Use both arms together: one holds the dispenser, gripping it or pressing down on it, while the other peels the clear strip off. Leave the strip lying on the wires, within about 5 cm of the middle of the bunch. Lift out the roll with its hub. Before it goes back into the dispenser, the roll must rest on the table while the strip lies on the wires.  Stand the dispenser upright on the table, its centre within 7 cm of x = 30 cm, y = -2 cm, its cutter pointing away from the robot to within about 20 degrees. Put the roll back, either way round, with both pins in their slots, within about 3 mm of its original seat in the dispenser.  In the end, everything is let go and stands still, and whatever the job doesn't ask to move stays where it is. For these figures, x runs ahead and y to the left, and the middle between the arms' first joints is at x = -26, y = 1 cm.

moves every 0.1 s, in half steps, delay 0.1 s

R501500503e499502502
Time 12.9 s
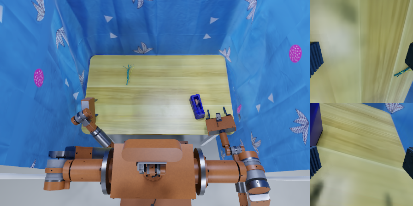C569 R597799350500539592596474510088e615775205 L407798355504584553502447584088e456777276

R503496510499500497500e496508511 L497500497
R505494517496502492500e493514521
R509490522496502488500e487520531
R513484530496504486500e484524539
R518482534495506483500e481528548
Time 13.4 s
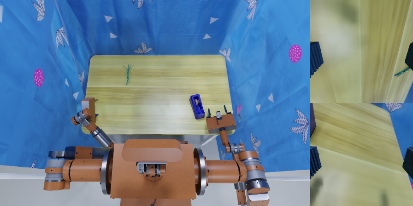C569 R600799353506543590593465510088e612779211 L407798355504585553502447585088e456777276

R522476535493506483500e478532558
R526470535489508482500e473532567
R531466534489510482500e469534576
R532460530489510482500e468530580
R534458523487512483500e468528586
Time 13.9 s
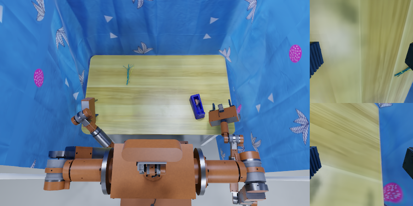C569 R608793360522550584586450508088e605786228 L407798355504585553502447585088e456777276

R534456518486514485500e466524592
R532452511485516488500e464520598
R529452502484516492500e463514599
R523452495485516495500e466508598
R515456488485516499500e465502596
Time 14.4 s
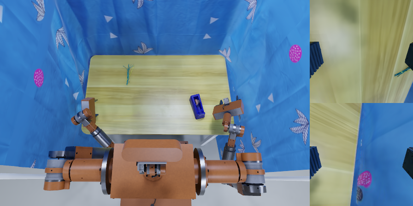C569 R617783360539560569581442505088e596791251 L407798355504585553502447585088e456777276

R508460484484514503500e465496596
R499464478485512505500e466492592
R491466478487512508500e468488586
R483470475487510512500e470484585
R476472477489506513500e473480577
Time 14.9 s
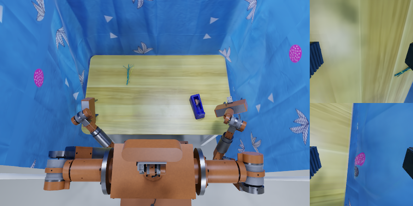C569 R617775353543573554585447504088e588789273 L407798355504585553502447585088e456777276

R474476478491504514500e474480567
R471480481493504514500e477480560
R472482484494504513500e480480552
R476484490494502511500e486484542
R481488493497500508500e489488530
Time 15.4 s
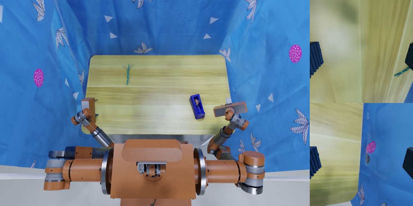C569 R611772347536581546590457504088e582785286 L407798355504585553502447585088e456777276

R488492498e495494515
R496496501e499496508
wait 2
R499496502
R499496502
hold
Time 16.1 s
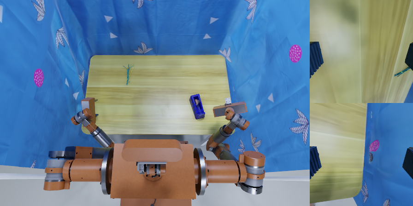C569 R609771346534583545591460504088e581783290 L407798355504585553502447585088e456777276

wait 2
R496504505497500503500e496498505
R488514515493502508500e484492516
R477526528485504514500e470484526
R462538537476502519500e455476537
R446542545473500522500e447468543
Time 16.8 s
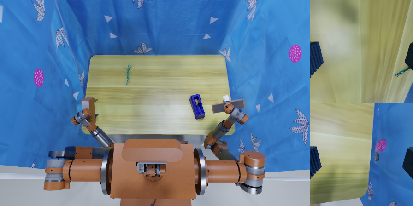C569 R605775350529588537594467506088e577781294 L407798355504585553502447585088e456777276

R432544544469500523500e440462545
R418542541465496522500e436456545
R407534537466492520500e436452543
R403526530466490518500e440450538
R408518521469488515500e445452532
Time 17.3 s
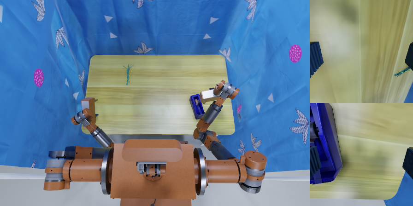C569 R583786361509599506598490517088e561770306 L407798355504585553502447585088e456777276

R419512514475488512500e454458524
R435506509482490509500e464468517
R460502505490494503500e478480509
R485500501e492492504
hold
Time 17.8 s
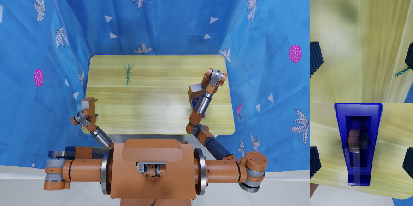C569 R570788363503600492597499524088e552763310 L407798355504585553502447585088e456777276

hold
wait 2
R498512499
R496524501
R496524499
R496524499497500501500
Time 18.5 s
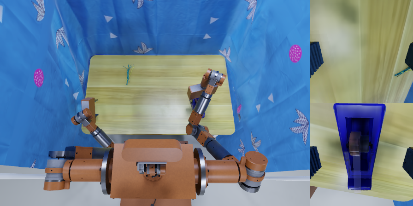C569 R569791363503600492597499524088e552764309 L407798355504585553502447585088e456777276

R498528499
R499524497
R499524497500502500500
R498526499
R498524499e512512491
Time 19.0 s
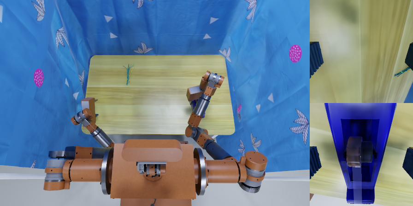C569 R569798363503600491597500523088e551766306 L407798355504585553502447585088e456777276

R501522498e513512492
R503524499
R500522500
R499516497
R501514498
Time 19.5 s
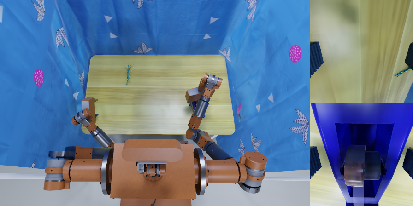C569 R568803363502600491597500524088e552768303 L407798355504585553502447585088e456777276

R500516500
R500514500
R500512500
R500512500
R501510498
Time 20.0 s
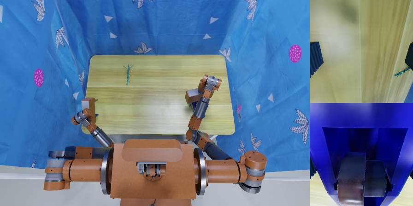C569 R568807363502600491597500524088e552769302 L407798355504585553502447585088e456777276

R499506497498500499460
R500502500500500500460
R500500500500500500460e510504501
R500500500500500500460
R502500501500500500460
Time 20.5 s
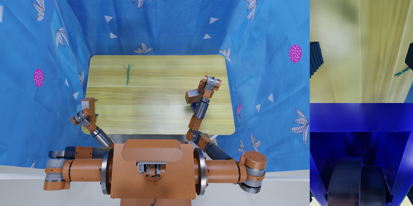C569 R568808363502600491597500523061e553769302 L407798355504585553502447585088e456777276

R500500500500500500460
R500500500500500500460
R500488500
R500476500
R499470502
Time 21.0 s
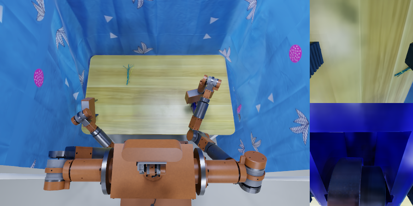C569 R568806362502599490597501523061e553769302 L407798355504585553502447585088e456777276

R499480502
R499494502
R500500500
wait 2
R499498502500498500490e502500501
R494498506502492501490e501498503
R485498512502482501490e499498504
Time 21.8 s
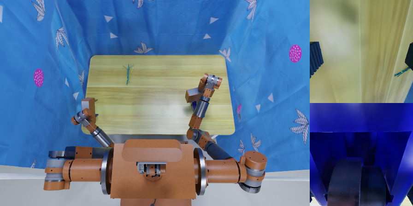C569 R568803363502600491597500526061e553768304 L407798355504585553502447585088e456777276

R477496517503472503490e498496506
R469492521503464503490e497494508
R464492525504458501490e497494508
R456492529506450502490e495492507
R452490530506444502490e495492507
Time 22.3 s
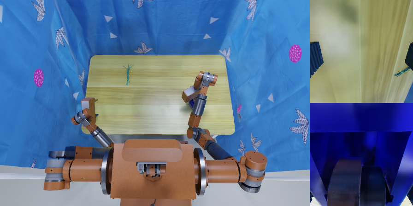C569 R561802368502600494584501554061e553767305 L407798355504585553502447585088e456777276

R445490530506440502490e495492509
R441490530506436500490e495490509
R438490527506432500490e495490509
R434490526506428500490e494490511
R433492523507428498490e496490511
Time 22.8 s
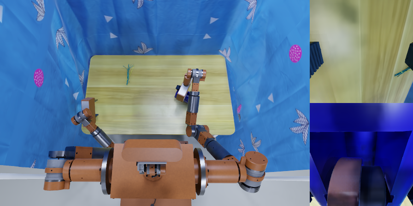C569 R543800377502600502532498595061e551764308 L407798355504585553502447585088e456777276

R432494519505426498490e496488511
R433496517503426497490e495486513
R434498513503426497490e495486513
R435498509504426495490e494488511
R437500505504428495490e494488511
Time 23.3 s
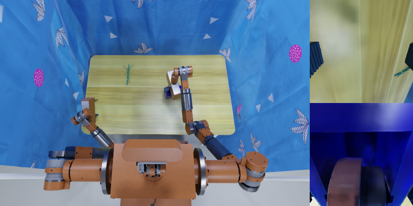C569 R526799381501600506463494593061e550761311 L407798355504585553502447585088e456777276

R440504502502432494490e496488511
R447506501502434494490e496488511
R451506500502436494490e496488511
R456508498500442494490e496488511
R461508497500446494490e497488509
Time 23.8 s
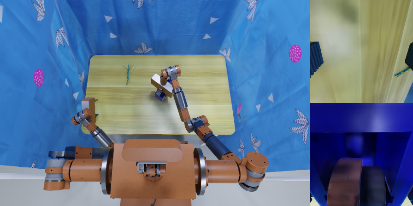C569 R511801381501600508416496554061e549758314 L407798355504585553502447585088e456777276

R465508496499450496490e497490508
R470508496499456496490e497492508
R476508496499462496490e498494506
R480508495499468496490e498494506
R486506497501476498490e501496504
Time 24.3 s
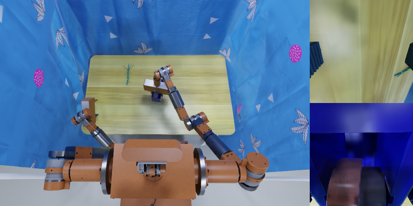C569 R504803380501600508402500520061e548756316 L407798355504585553502447585088e456777276

R490504499501482498490e501498503
R494502498499490497490e499498502
Re499498502
hold
hold
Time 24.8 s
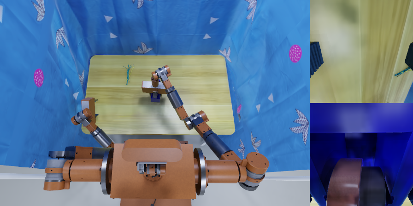C569 R502804379502600508400501509061e548755316 L407798355504585553502447585088e456777276

hold
hold
R500504500 L500500500500500500460
R502508501 L500500500500500500460
R500510500 L500500500500500500460e471518486
R500508500 L500500500500500500460e462524481
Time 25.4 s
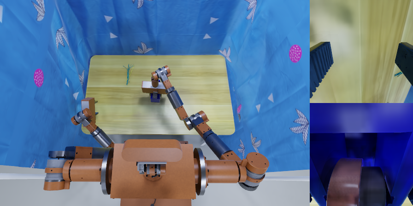C569 R502805379502600508400501509061e548756316 L408798355505584553501446584054e455778275

R500506500 L496502499499500502471
R500506500 L500500500500500500483
R500506500e513504506 L502500501500500500494e467520484
R500506500e514504507 Le458524481
R503504503
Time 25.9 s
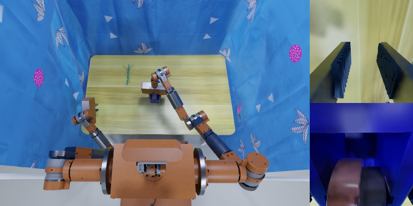C569 R501806379501600508400501508061e549756316 L407798355504584553502447585027e450781273

R502504501
R500504500
R500504500 Le465518486
R498504499 Le463518485
R498504499
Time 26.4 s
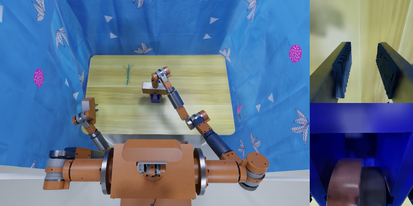C569 R502808379502600508400501509061e550756317 L406798355503585553502447585026e446784271

R500504500
R500506500
R500506500 Le474512491
R501506498 Le472512490
hold
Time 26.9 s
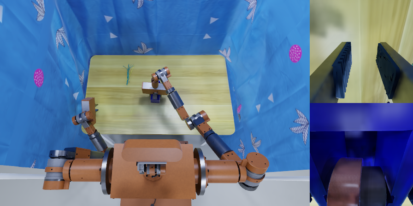C569 R502808379501600508400501509061e550757317 L407798355504585553502447585026e443785269

Re509502505
Re509500505
hold
hold
hold
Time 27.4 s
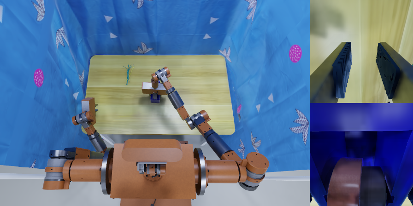C569 R502808379501600508400501508061e551757317 L407798355504585553502447585026e442785269

hold
hold
L506498506501504498500e498500506
L527498526501510498500e497498516
L552494552503520499500e496496528
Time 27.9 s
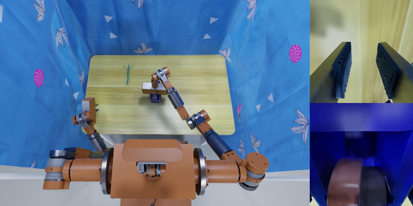C569 R502808379501600508400501508061e551757317 L409798357506585553504447585026e441785271

L580490574505532498500e496494541
L604486589508542496500e494490555
L623480596508548496500e492486565
L642474596507554498500e491482575
L659470591508560501500e490476583
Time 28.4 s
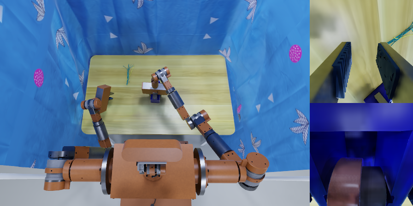C569 R502808379501600508400501509061e551757317 L435795377527581551531442576026e440783283

L665468579508562503500e491468586
L664468564507564505500e491462592
L659470549506564508500e491454594
L647478534503560510500e489448593
L629484519500558511500e490442590
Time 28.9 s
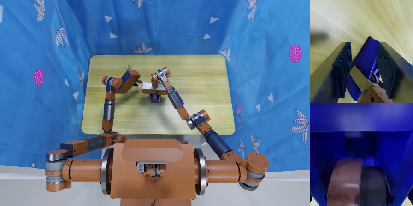C569 R502808379501600508400500509061e551757317 L483788394551581529571441538026e437771308

L607492508499554515500e491436588
L585498504497548516500e491432581
L559506501494542517500e491428575
L537506502494536517500e492428567
L520508503494530517500e492430561
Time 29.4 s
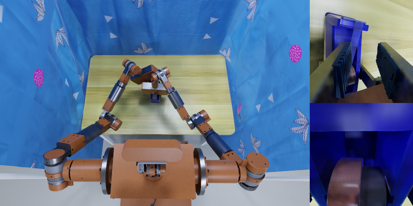C569 R502808379501600508400500509061e551757317 L503788394548588505587452508026e435757327

L505508504494522517500e493434551
L493508508493516514500e494440542
L488504511494514511500e494446534
L486502510497510509500e495456528
L487500508497504508500e496468518
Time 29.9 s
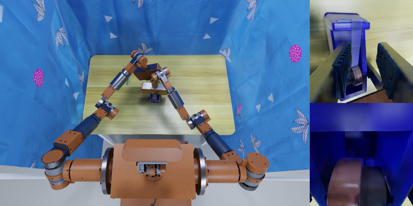C569 R502808379501600508400500509061e551757317 L503791395536593491593464494026e433741339

L489500507e499482510
L497500503e501492504
hold
hold
hold
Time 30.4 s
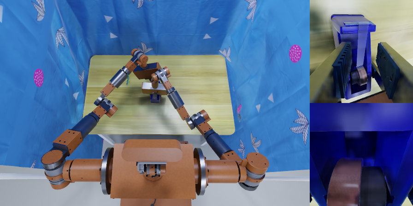C569 R502808379501600508400500509061e551757317 L502791396534593490594465494026e433738341

hold
L503512499499502502500
L505524498
L505526498499502502500
L508526496
L505516498
L505514498
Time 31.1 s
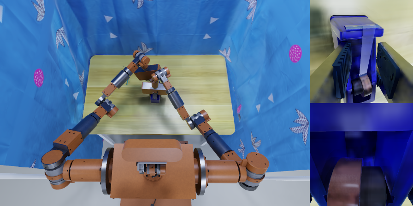C569 R502808379501600508400500509061e551757317 L503796395533594490594466493026e434738340

L507518498
L505516498
L503508497500502500474
L501502498500502500474
L501502498500500500484
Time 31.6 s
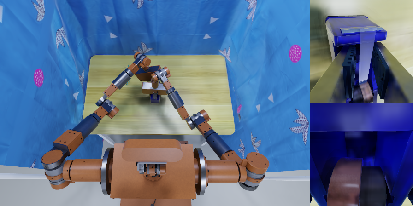C569 R502808379501600508400500509061e551757317 L504799395533594490594466492014e435739340

L500502500500500500490
L501500498500500500490
L500500500500500500490
L500490500
L500476500
L500480500
L497480503
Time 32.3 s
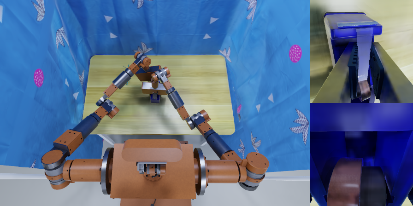C569 R502808379501600508400500509061e551757317 L504797395533594489594466492011e435738340

L495476502
L497482503
L497480503
L492474504
L494482504
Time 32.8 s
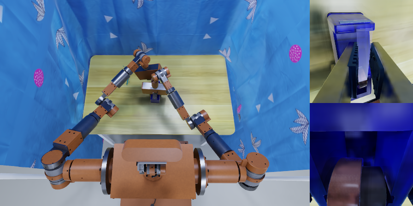C569 R502808379501600508400500509061e551757317 L503791395533594489594466491011e434737341

L499494502
hold
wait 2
L472504520499488497490e478510501
L404518564496456492490e430530499
L316530608493422489490e379548494
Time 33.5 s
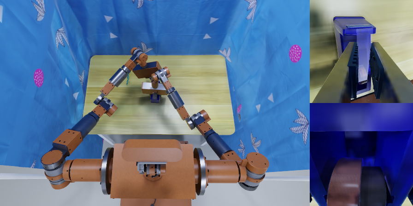C569 R502808379501600508400500509061e551757317 L498790399536593492593464500011e429738341

L255530620494408487490e353552483
L254518603498414489490e362542475
L323508563500442494490e405526480
L424504522501478498490e461510491
L486500504
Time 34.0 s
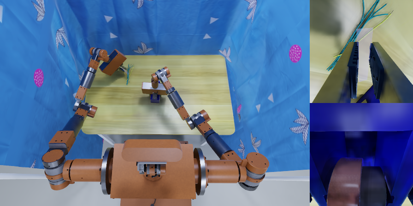C569 R502808379501600508400500509061e551757317 L448796422541590515571458557011e401747337

hold
hold
hold
R500500500500500500515 L505510504
R500500500500500500515 L510520508
R500500500500500500512 L512524508
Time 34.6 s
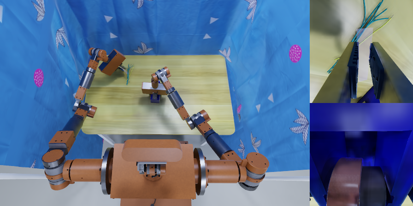C569 R502808379501600508400500509069e551756317 L448797423542590515570457558011e401748337

L509520505
R500488500 L509520505
R499476502497498501500 L511522506
R499474502496498501500 L511526506
R499478502 L507520505
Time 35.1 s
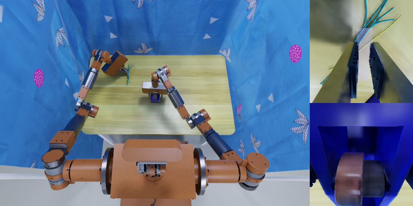C569 R502806380501600507400501508075e551755318 L451803425542590515570458558011e404748338

R499478502497500501500 L503520503
R500476500496500501500 L503524503
R499472502496500501500 L504528501
R499478502 L502520501
R499478502497498501500 L500510500499500502516
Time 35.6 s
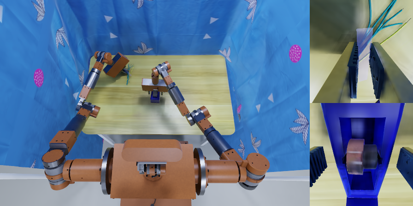C569 R502799380501600504400500508075e550751322 L452809426542590515570458558011e405747338

R500474500496498501500 L500502500500500500516
R499470502496500501500 L500500500500500500511
R499480502
R499492502497544501469
R500500500499590502469
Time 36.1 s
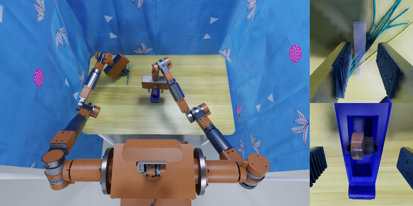C569 R502793380500600501402500521066e548748323 L452810426541590515570458558026e406748338

R499500497500602500478
R497500497500600500490
R496500499499586502495 L497488497
R497500497499574502500 L495476496
R498500499499566502500 L494474498
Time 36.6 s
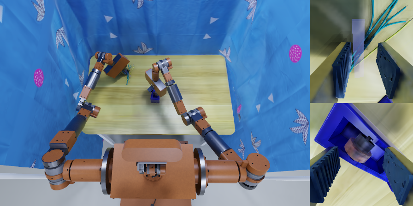C569 R503794380501600500448500586045e544748320 L452808425541590515570458557026e405748338

R496500499499562502500 L492478499
R499500497500558500500 L492478499
R497500497500552500500 L494480500
R498500499499544502500 L496482499
R498500499499522502500 L496484499
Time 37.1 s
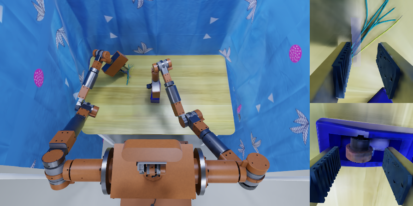C569 R502794380501600500501500600044e541748318 L451803425541590515571458557026e404747338

L496486499
Re511500510 L496486499
Re513500511 L496486501
R503500503 L496488501
L496490499
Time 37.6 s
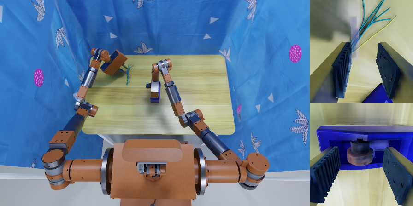C569 R502794380500600501507499600044e541748318 L450799424541590515571458557026e403747338

L498492499
L498494499
L498492499
L497492501
L497494501
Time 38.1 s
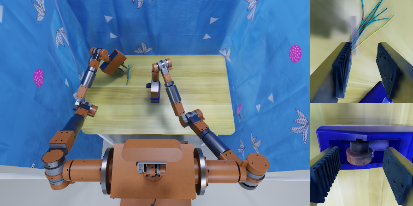C569 R501794380499600501507499600044e541748318 L449797424541590515571458557026e402746338

L498494499
L498494499
Re510500508 L498496499
Re510500508 L498496499
L498494499
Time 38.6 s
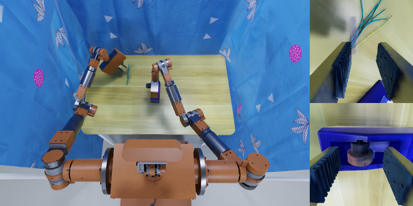C569 R501794380499600501507499600044e542748319 L449796424541590515571458557026e402746338

L498494499
L500496500
L499496502
L497494501
L498494499
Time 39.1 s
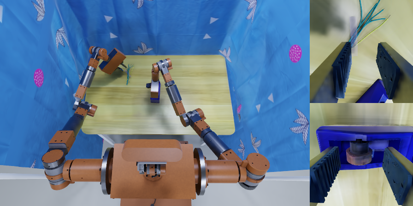C569 R501794380499600501507499600044e542748319 L448795424541590515571458557026e401746338

L498496499
hold
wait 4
R501508496498502499500
R503516497
R503520497
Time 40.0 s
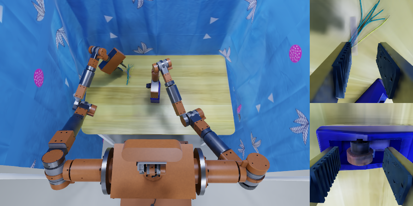C569 R502795379500600500507500600044e543748319 L448794424541590515570458557026e401746339

R501520496501502498500
R501520496
R501520498
R500520500
R500520500
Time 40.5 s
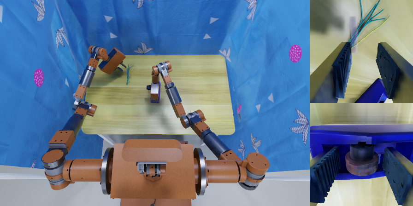C569 R502799379500600500508500600044e543750317 L448794424541590515570458557026e401746339

R501512498
R501504498498500499495
R500500500500500500495e508498507
R500500500500500500492
R501500503500500500492
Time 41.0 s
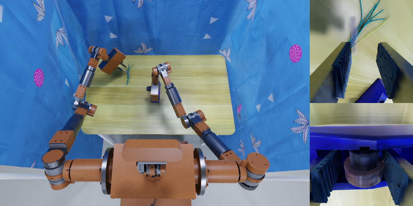C569 R502802379500600500508500600038e544751317 L448794424541590515570458557026e401746339

R499500502500500500492
R500500500500500500492
R500500500500500500492
R500500500500500500495
R500500500500500500495
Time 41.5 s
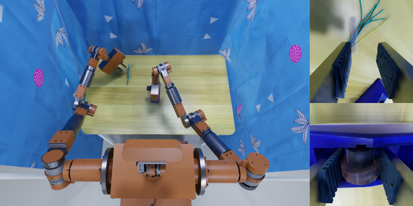C569 R502802379501600500509500600034e544751318 L448794424541590515570458557026e401746339

R500488500500500500506
R500476500
R500472500
R499482502
R499482502
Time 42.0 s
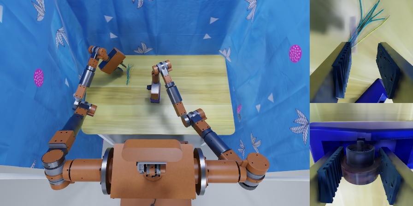C569 R503798379501600500508500600034e544749319 L448794424541590515570458557026e401746339

R500476500
R500470500
R500482500
R499494502
hold
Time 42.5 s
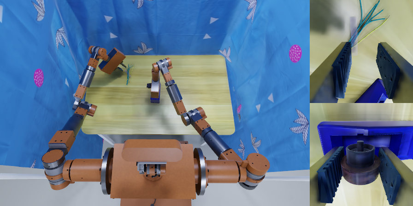C569 R503793379501600500508500600034e544748320 L448794424541590515570458557026e401746339

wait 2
R516500501e511508500
R556500503e534528501
R597502500499500502500e560548498
R623506494e575558492
R617508486e570554488
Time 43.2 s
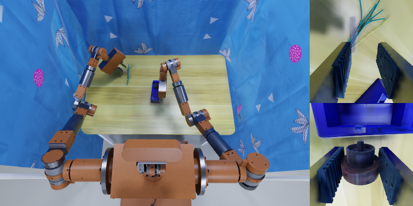C569 R520793378500600499508501600034e552754320 L448794424541590515570458557026e401746339

R581506486e548538489
R532504494e521516495
R506502500
hold
hold
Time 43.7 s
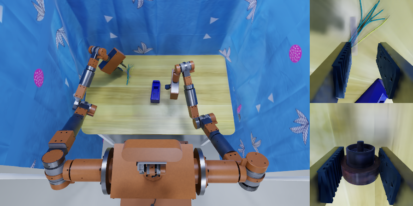C569 R530794377500600499509501600034e560761318 L448794424541590515570458557026e401746339

hold
R500512500
R500524500
R501526498
R501526498
R500526500
R500524500
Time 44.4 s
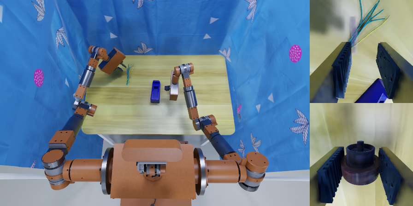C569 R529799377500600500509500600034e560763316 L448794424541590515570458557026e401746339

R500516500
R501516498501498498500
R501518498
R498516499
R500514500
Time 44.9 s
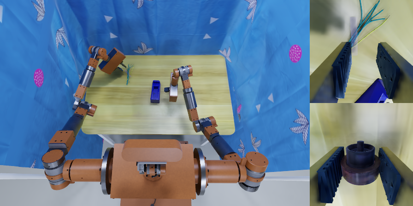C569 R529804377500600500508500600034e561764314 L448794424541590515570458557026e401746339

R500514500
R500510500
R501508498
R500510500
R500510500
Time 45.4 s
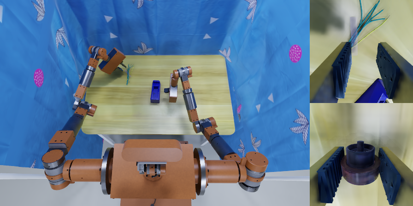C569 R529807377500600500508500600034e561765314 L448794424541590515570458557026e401746339

R502508501
R502508501
R501510498
R501510498
R500508500
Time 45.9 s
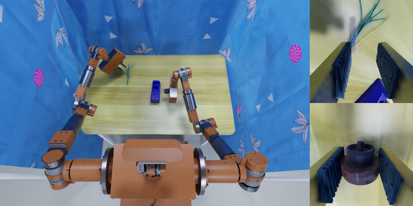C569 R529809377500600500508500600034e561766313 L448794424541590515570458557026e401746339

R500508500
R500506500
R500506500
R502508501
R500508500
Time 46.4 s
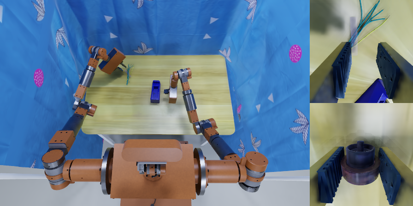C569 R529810377500600500508500600034e561766312 L448794424541590515570458557026e401746339

R500506500
hold
hold
R500500500502500501519
R500500500502500501519
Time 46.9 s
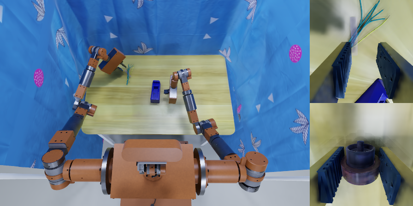C569 R529811377500600500508500600037e561766312 L448794424541590515570458557026e401746339

R501502498500500500512
R500500500
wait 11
R499498502499502502500
R497496503
R497498501498502499492
R500498500500502500492
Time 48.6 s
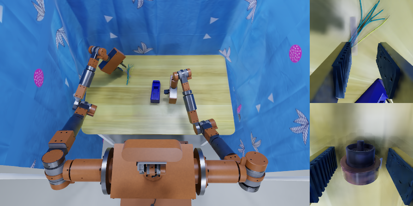C569 R529811377500600500508500600051e561767312 L448794424541590515570458557026e401746339

R500500500500502500485
R499500502500500500485
R499498502499500502485
R500500500499500502485
R500500500500500500485
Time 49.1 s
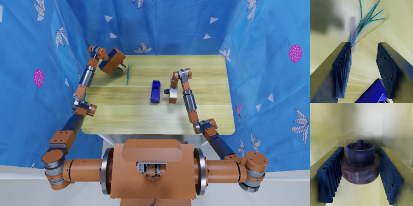C569 R529811377500600500509500600034e561766312 L448794424541590515570458557026e401746339

R500500500500500500492
R500500500500500500492
R500488500500500500492
R500476500
R500472500
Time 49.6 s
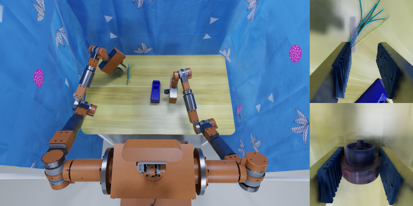C569 R530809377500600499509501600034e561766313 L448794424541590515570458557026e401746339

R499482502
R499482502
R500476500
R500472500
R500482500
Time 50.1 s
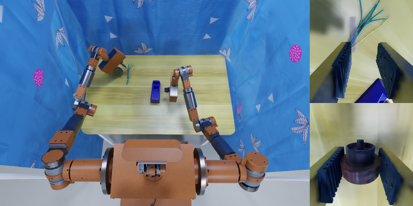C569 R530804377500600499509501600034e561764315 L448794424541590515570458557026e401746339

R499482502
R500476500
R499470502
R499482502
R500482500500498500490
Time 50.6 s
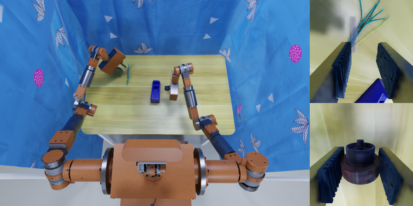C569 R530798377500600500509500600034e560762317 L448794424541590515570458557026e401746339

R500476500
R499472502
R498482499
R499494502
R500498500
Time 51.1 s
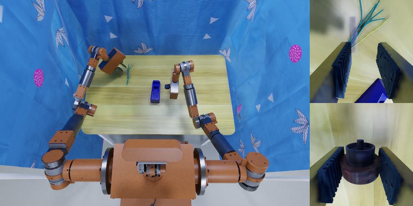C569 R530793377500600500509500600034e560760319 L448794424541590515570458557026e401746339

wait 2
R484502503e493494502
R444500510e473478510
R402498513e451460513
R383498508e440450513
R394500501e446454509
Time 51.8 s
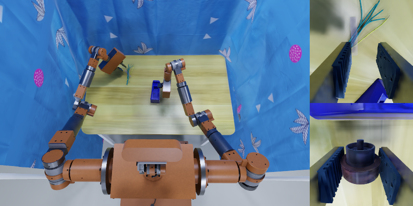C569 R512793379500600500509500600034e553754321 L448794424541590515570458557026e401746339

R431500497e465468505
R472498496e487488502
R494498498
hold
hold
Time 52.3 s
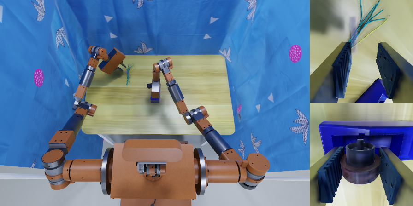C569 R503793379500600500508500600034e547749321 L448794424541590515570458557026e401746339

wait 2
R498504499
R498508499
R501508498
R501504498
R500506500
R500508500
R500508500
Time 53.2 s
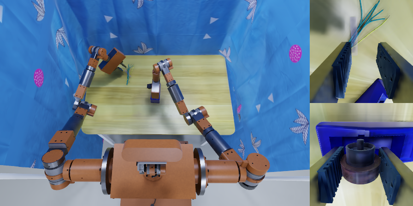C569 R503795379500600500508500600034e547749321 L448794424541590515570458557026e401746339

R500504500
R500504500
R500508500
R500510500
R501506498
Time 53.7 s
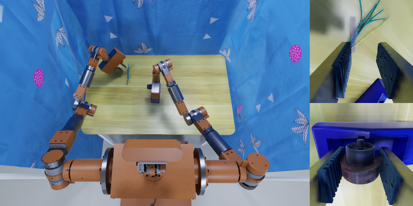C569 R503796379499600500508500600034e547750321 L448794424541590515570458557026e401746339

hold
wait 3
R499502502
R501504503
R502506501
R500508500
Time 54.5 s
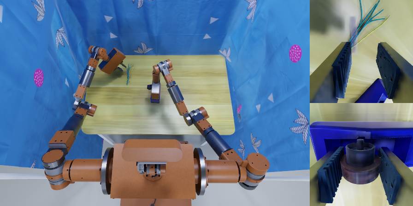C569 R503797379499600500508500600034e547750320 L448794424541590515570458557026e401746339

R500508500
R500508500
R500508500
R500510500
R500510500
R500506500
R500506500
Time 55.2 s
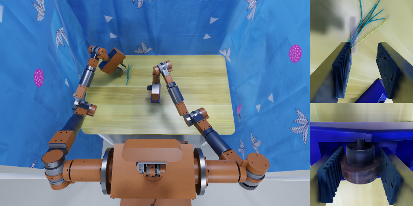C569 R503800379499600500508501600034e547751320 L448794424541590515570458557026e401746339

R500508500
R500510500
R500508500
hold
hold
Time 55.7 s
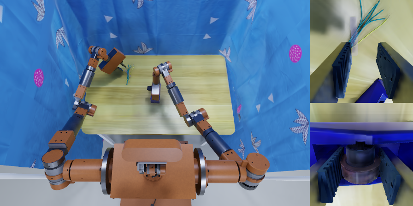C569 R503802379499600500508500600034e548752320 L448794424541590515570458557026e401746339

hold
hold
R500500500500500500514
R500500500500500500512
R500500500500500500506
hold
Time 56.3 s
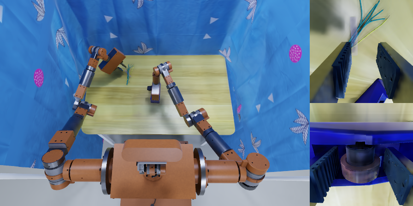C569 R503802379499600500508500600046e547752320 L448794424541590515570458557026e401746339

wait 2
R500488500
R500476500
R500482500
R499480502
R500474500
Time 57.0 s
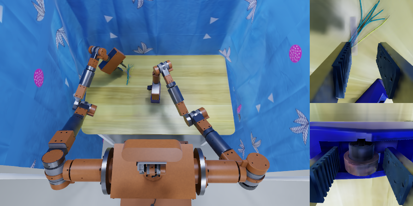C569 R503799379500600499508501600045e547750320 L448794424541590515570458557026e401746339

R499482502
R499482502500500500520
R500474500500500500520
R500472500502500501511
R499472502
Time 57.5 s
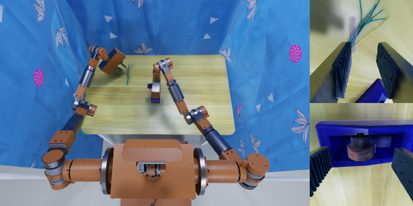C569 R504793379500600500508500600065e547748322 L448794424541590515570458557026e401746339

R499472502
R499474502
R500486500
R500494500
hold
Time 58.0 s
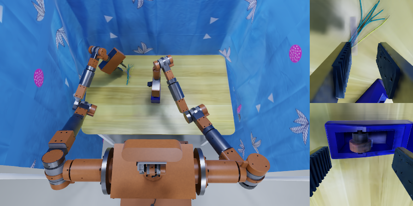C569 R504788379500600500508500600065e547747323 L448794424541590515570458557026e401746339

hold
hold
hold
hold
hold
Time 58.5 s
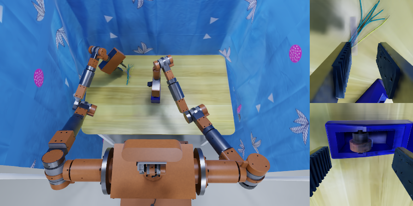C569 R504788379500600500508500600065e547747323 L448794424541590515570458557026e401746339

hold
hold
hold
hold
hold
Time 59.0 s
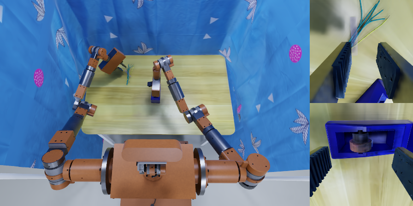C569 R504788379500600500508500600065e547747323 L448794424541590515570458557026e401746339

hold
hold
hold
hold
hold
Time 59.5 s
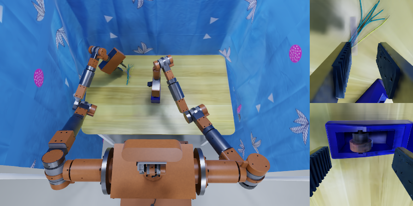C569 R504788379500600500508500600065e547747323 L448794424541590515570458557026e401746339

done
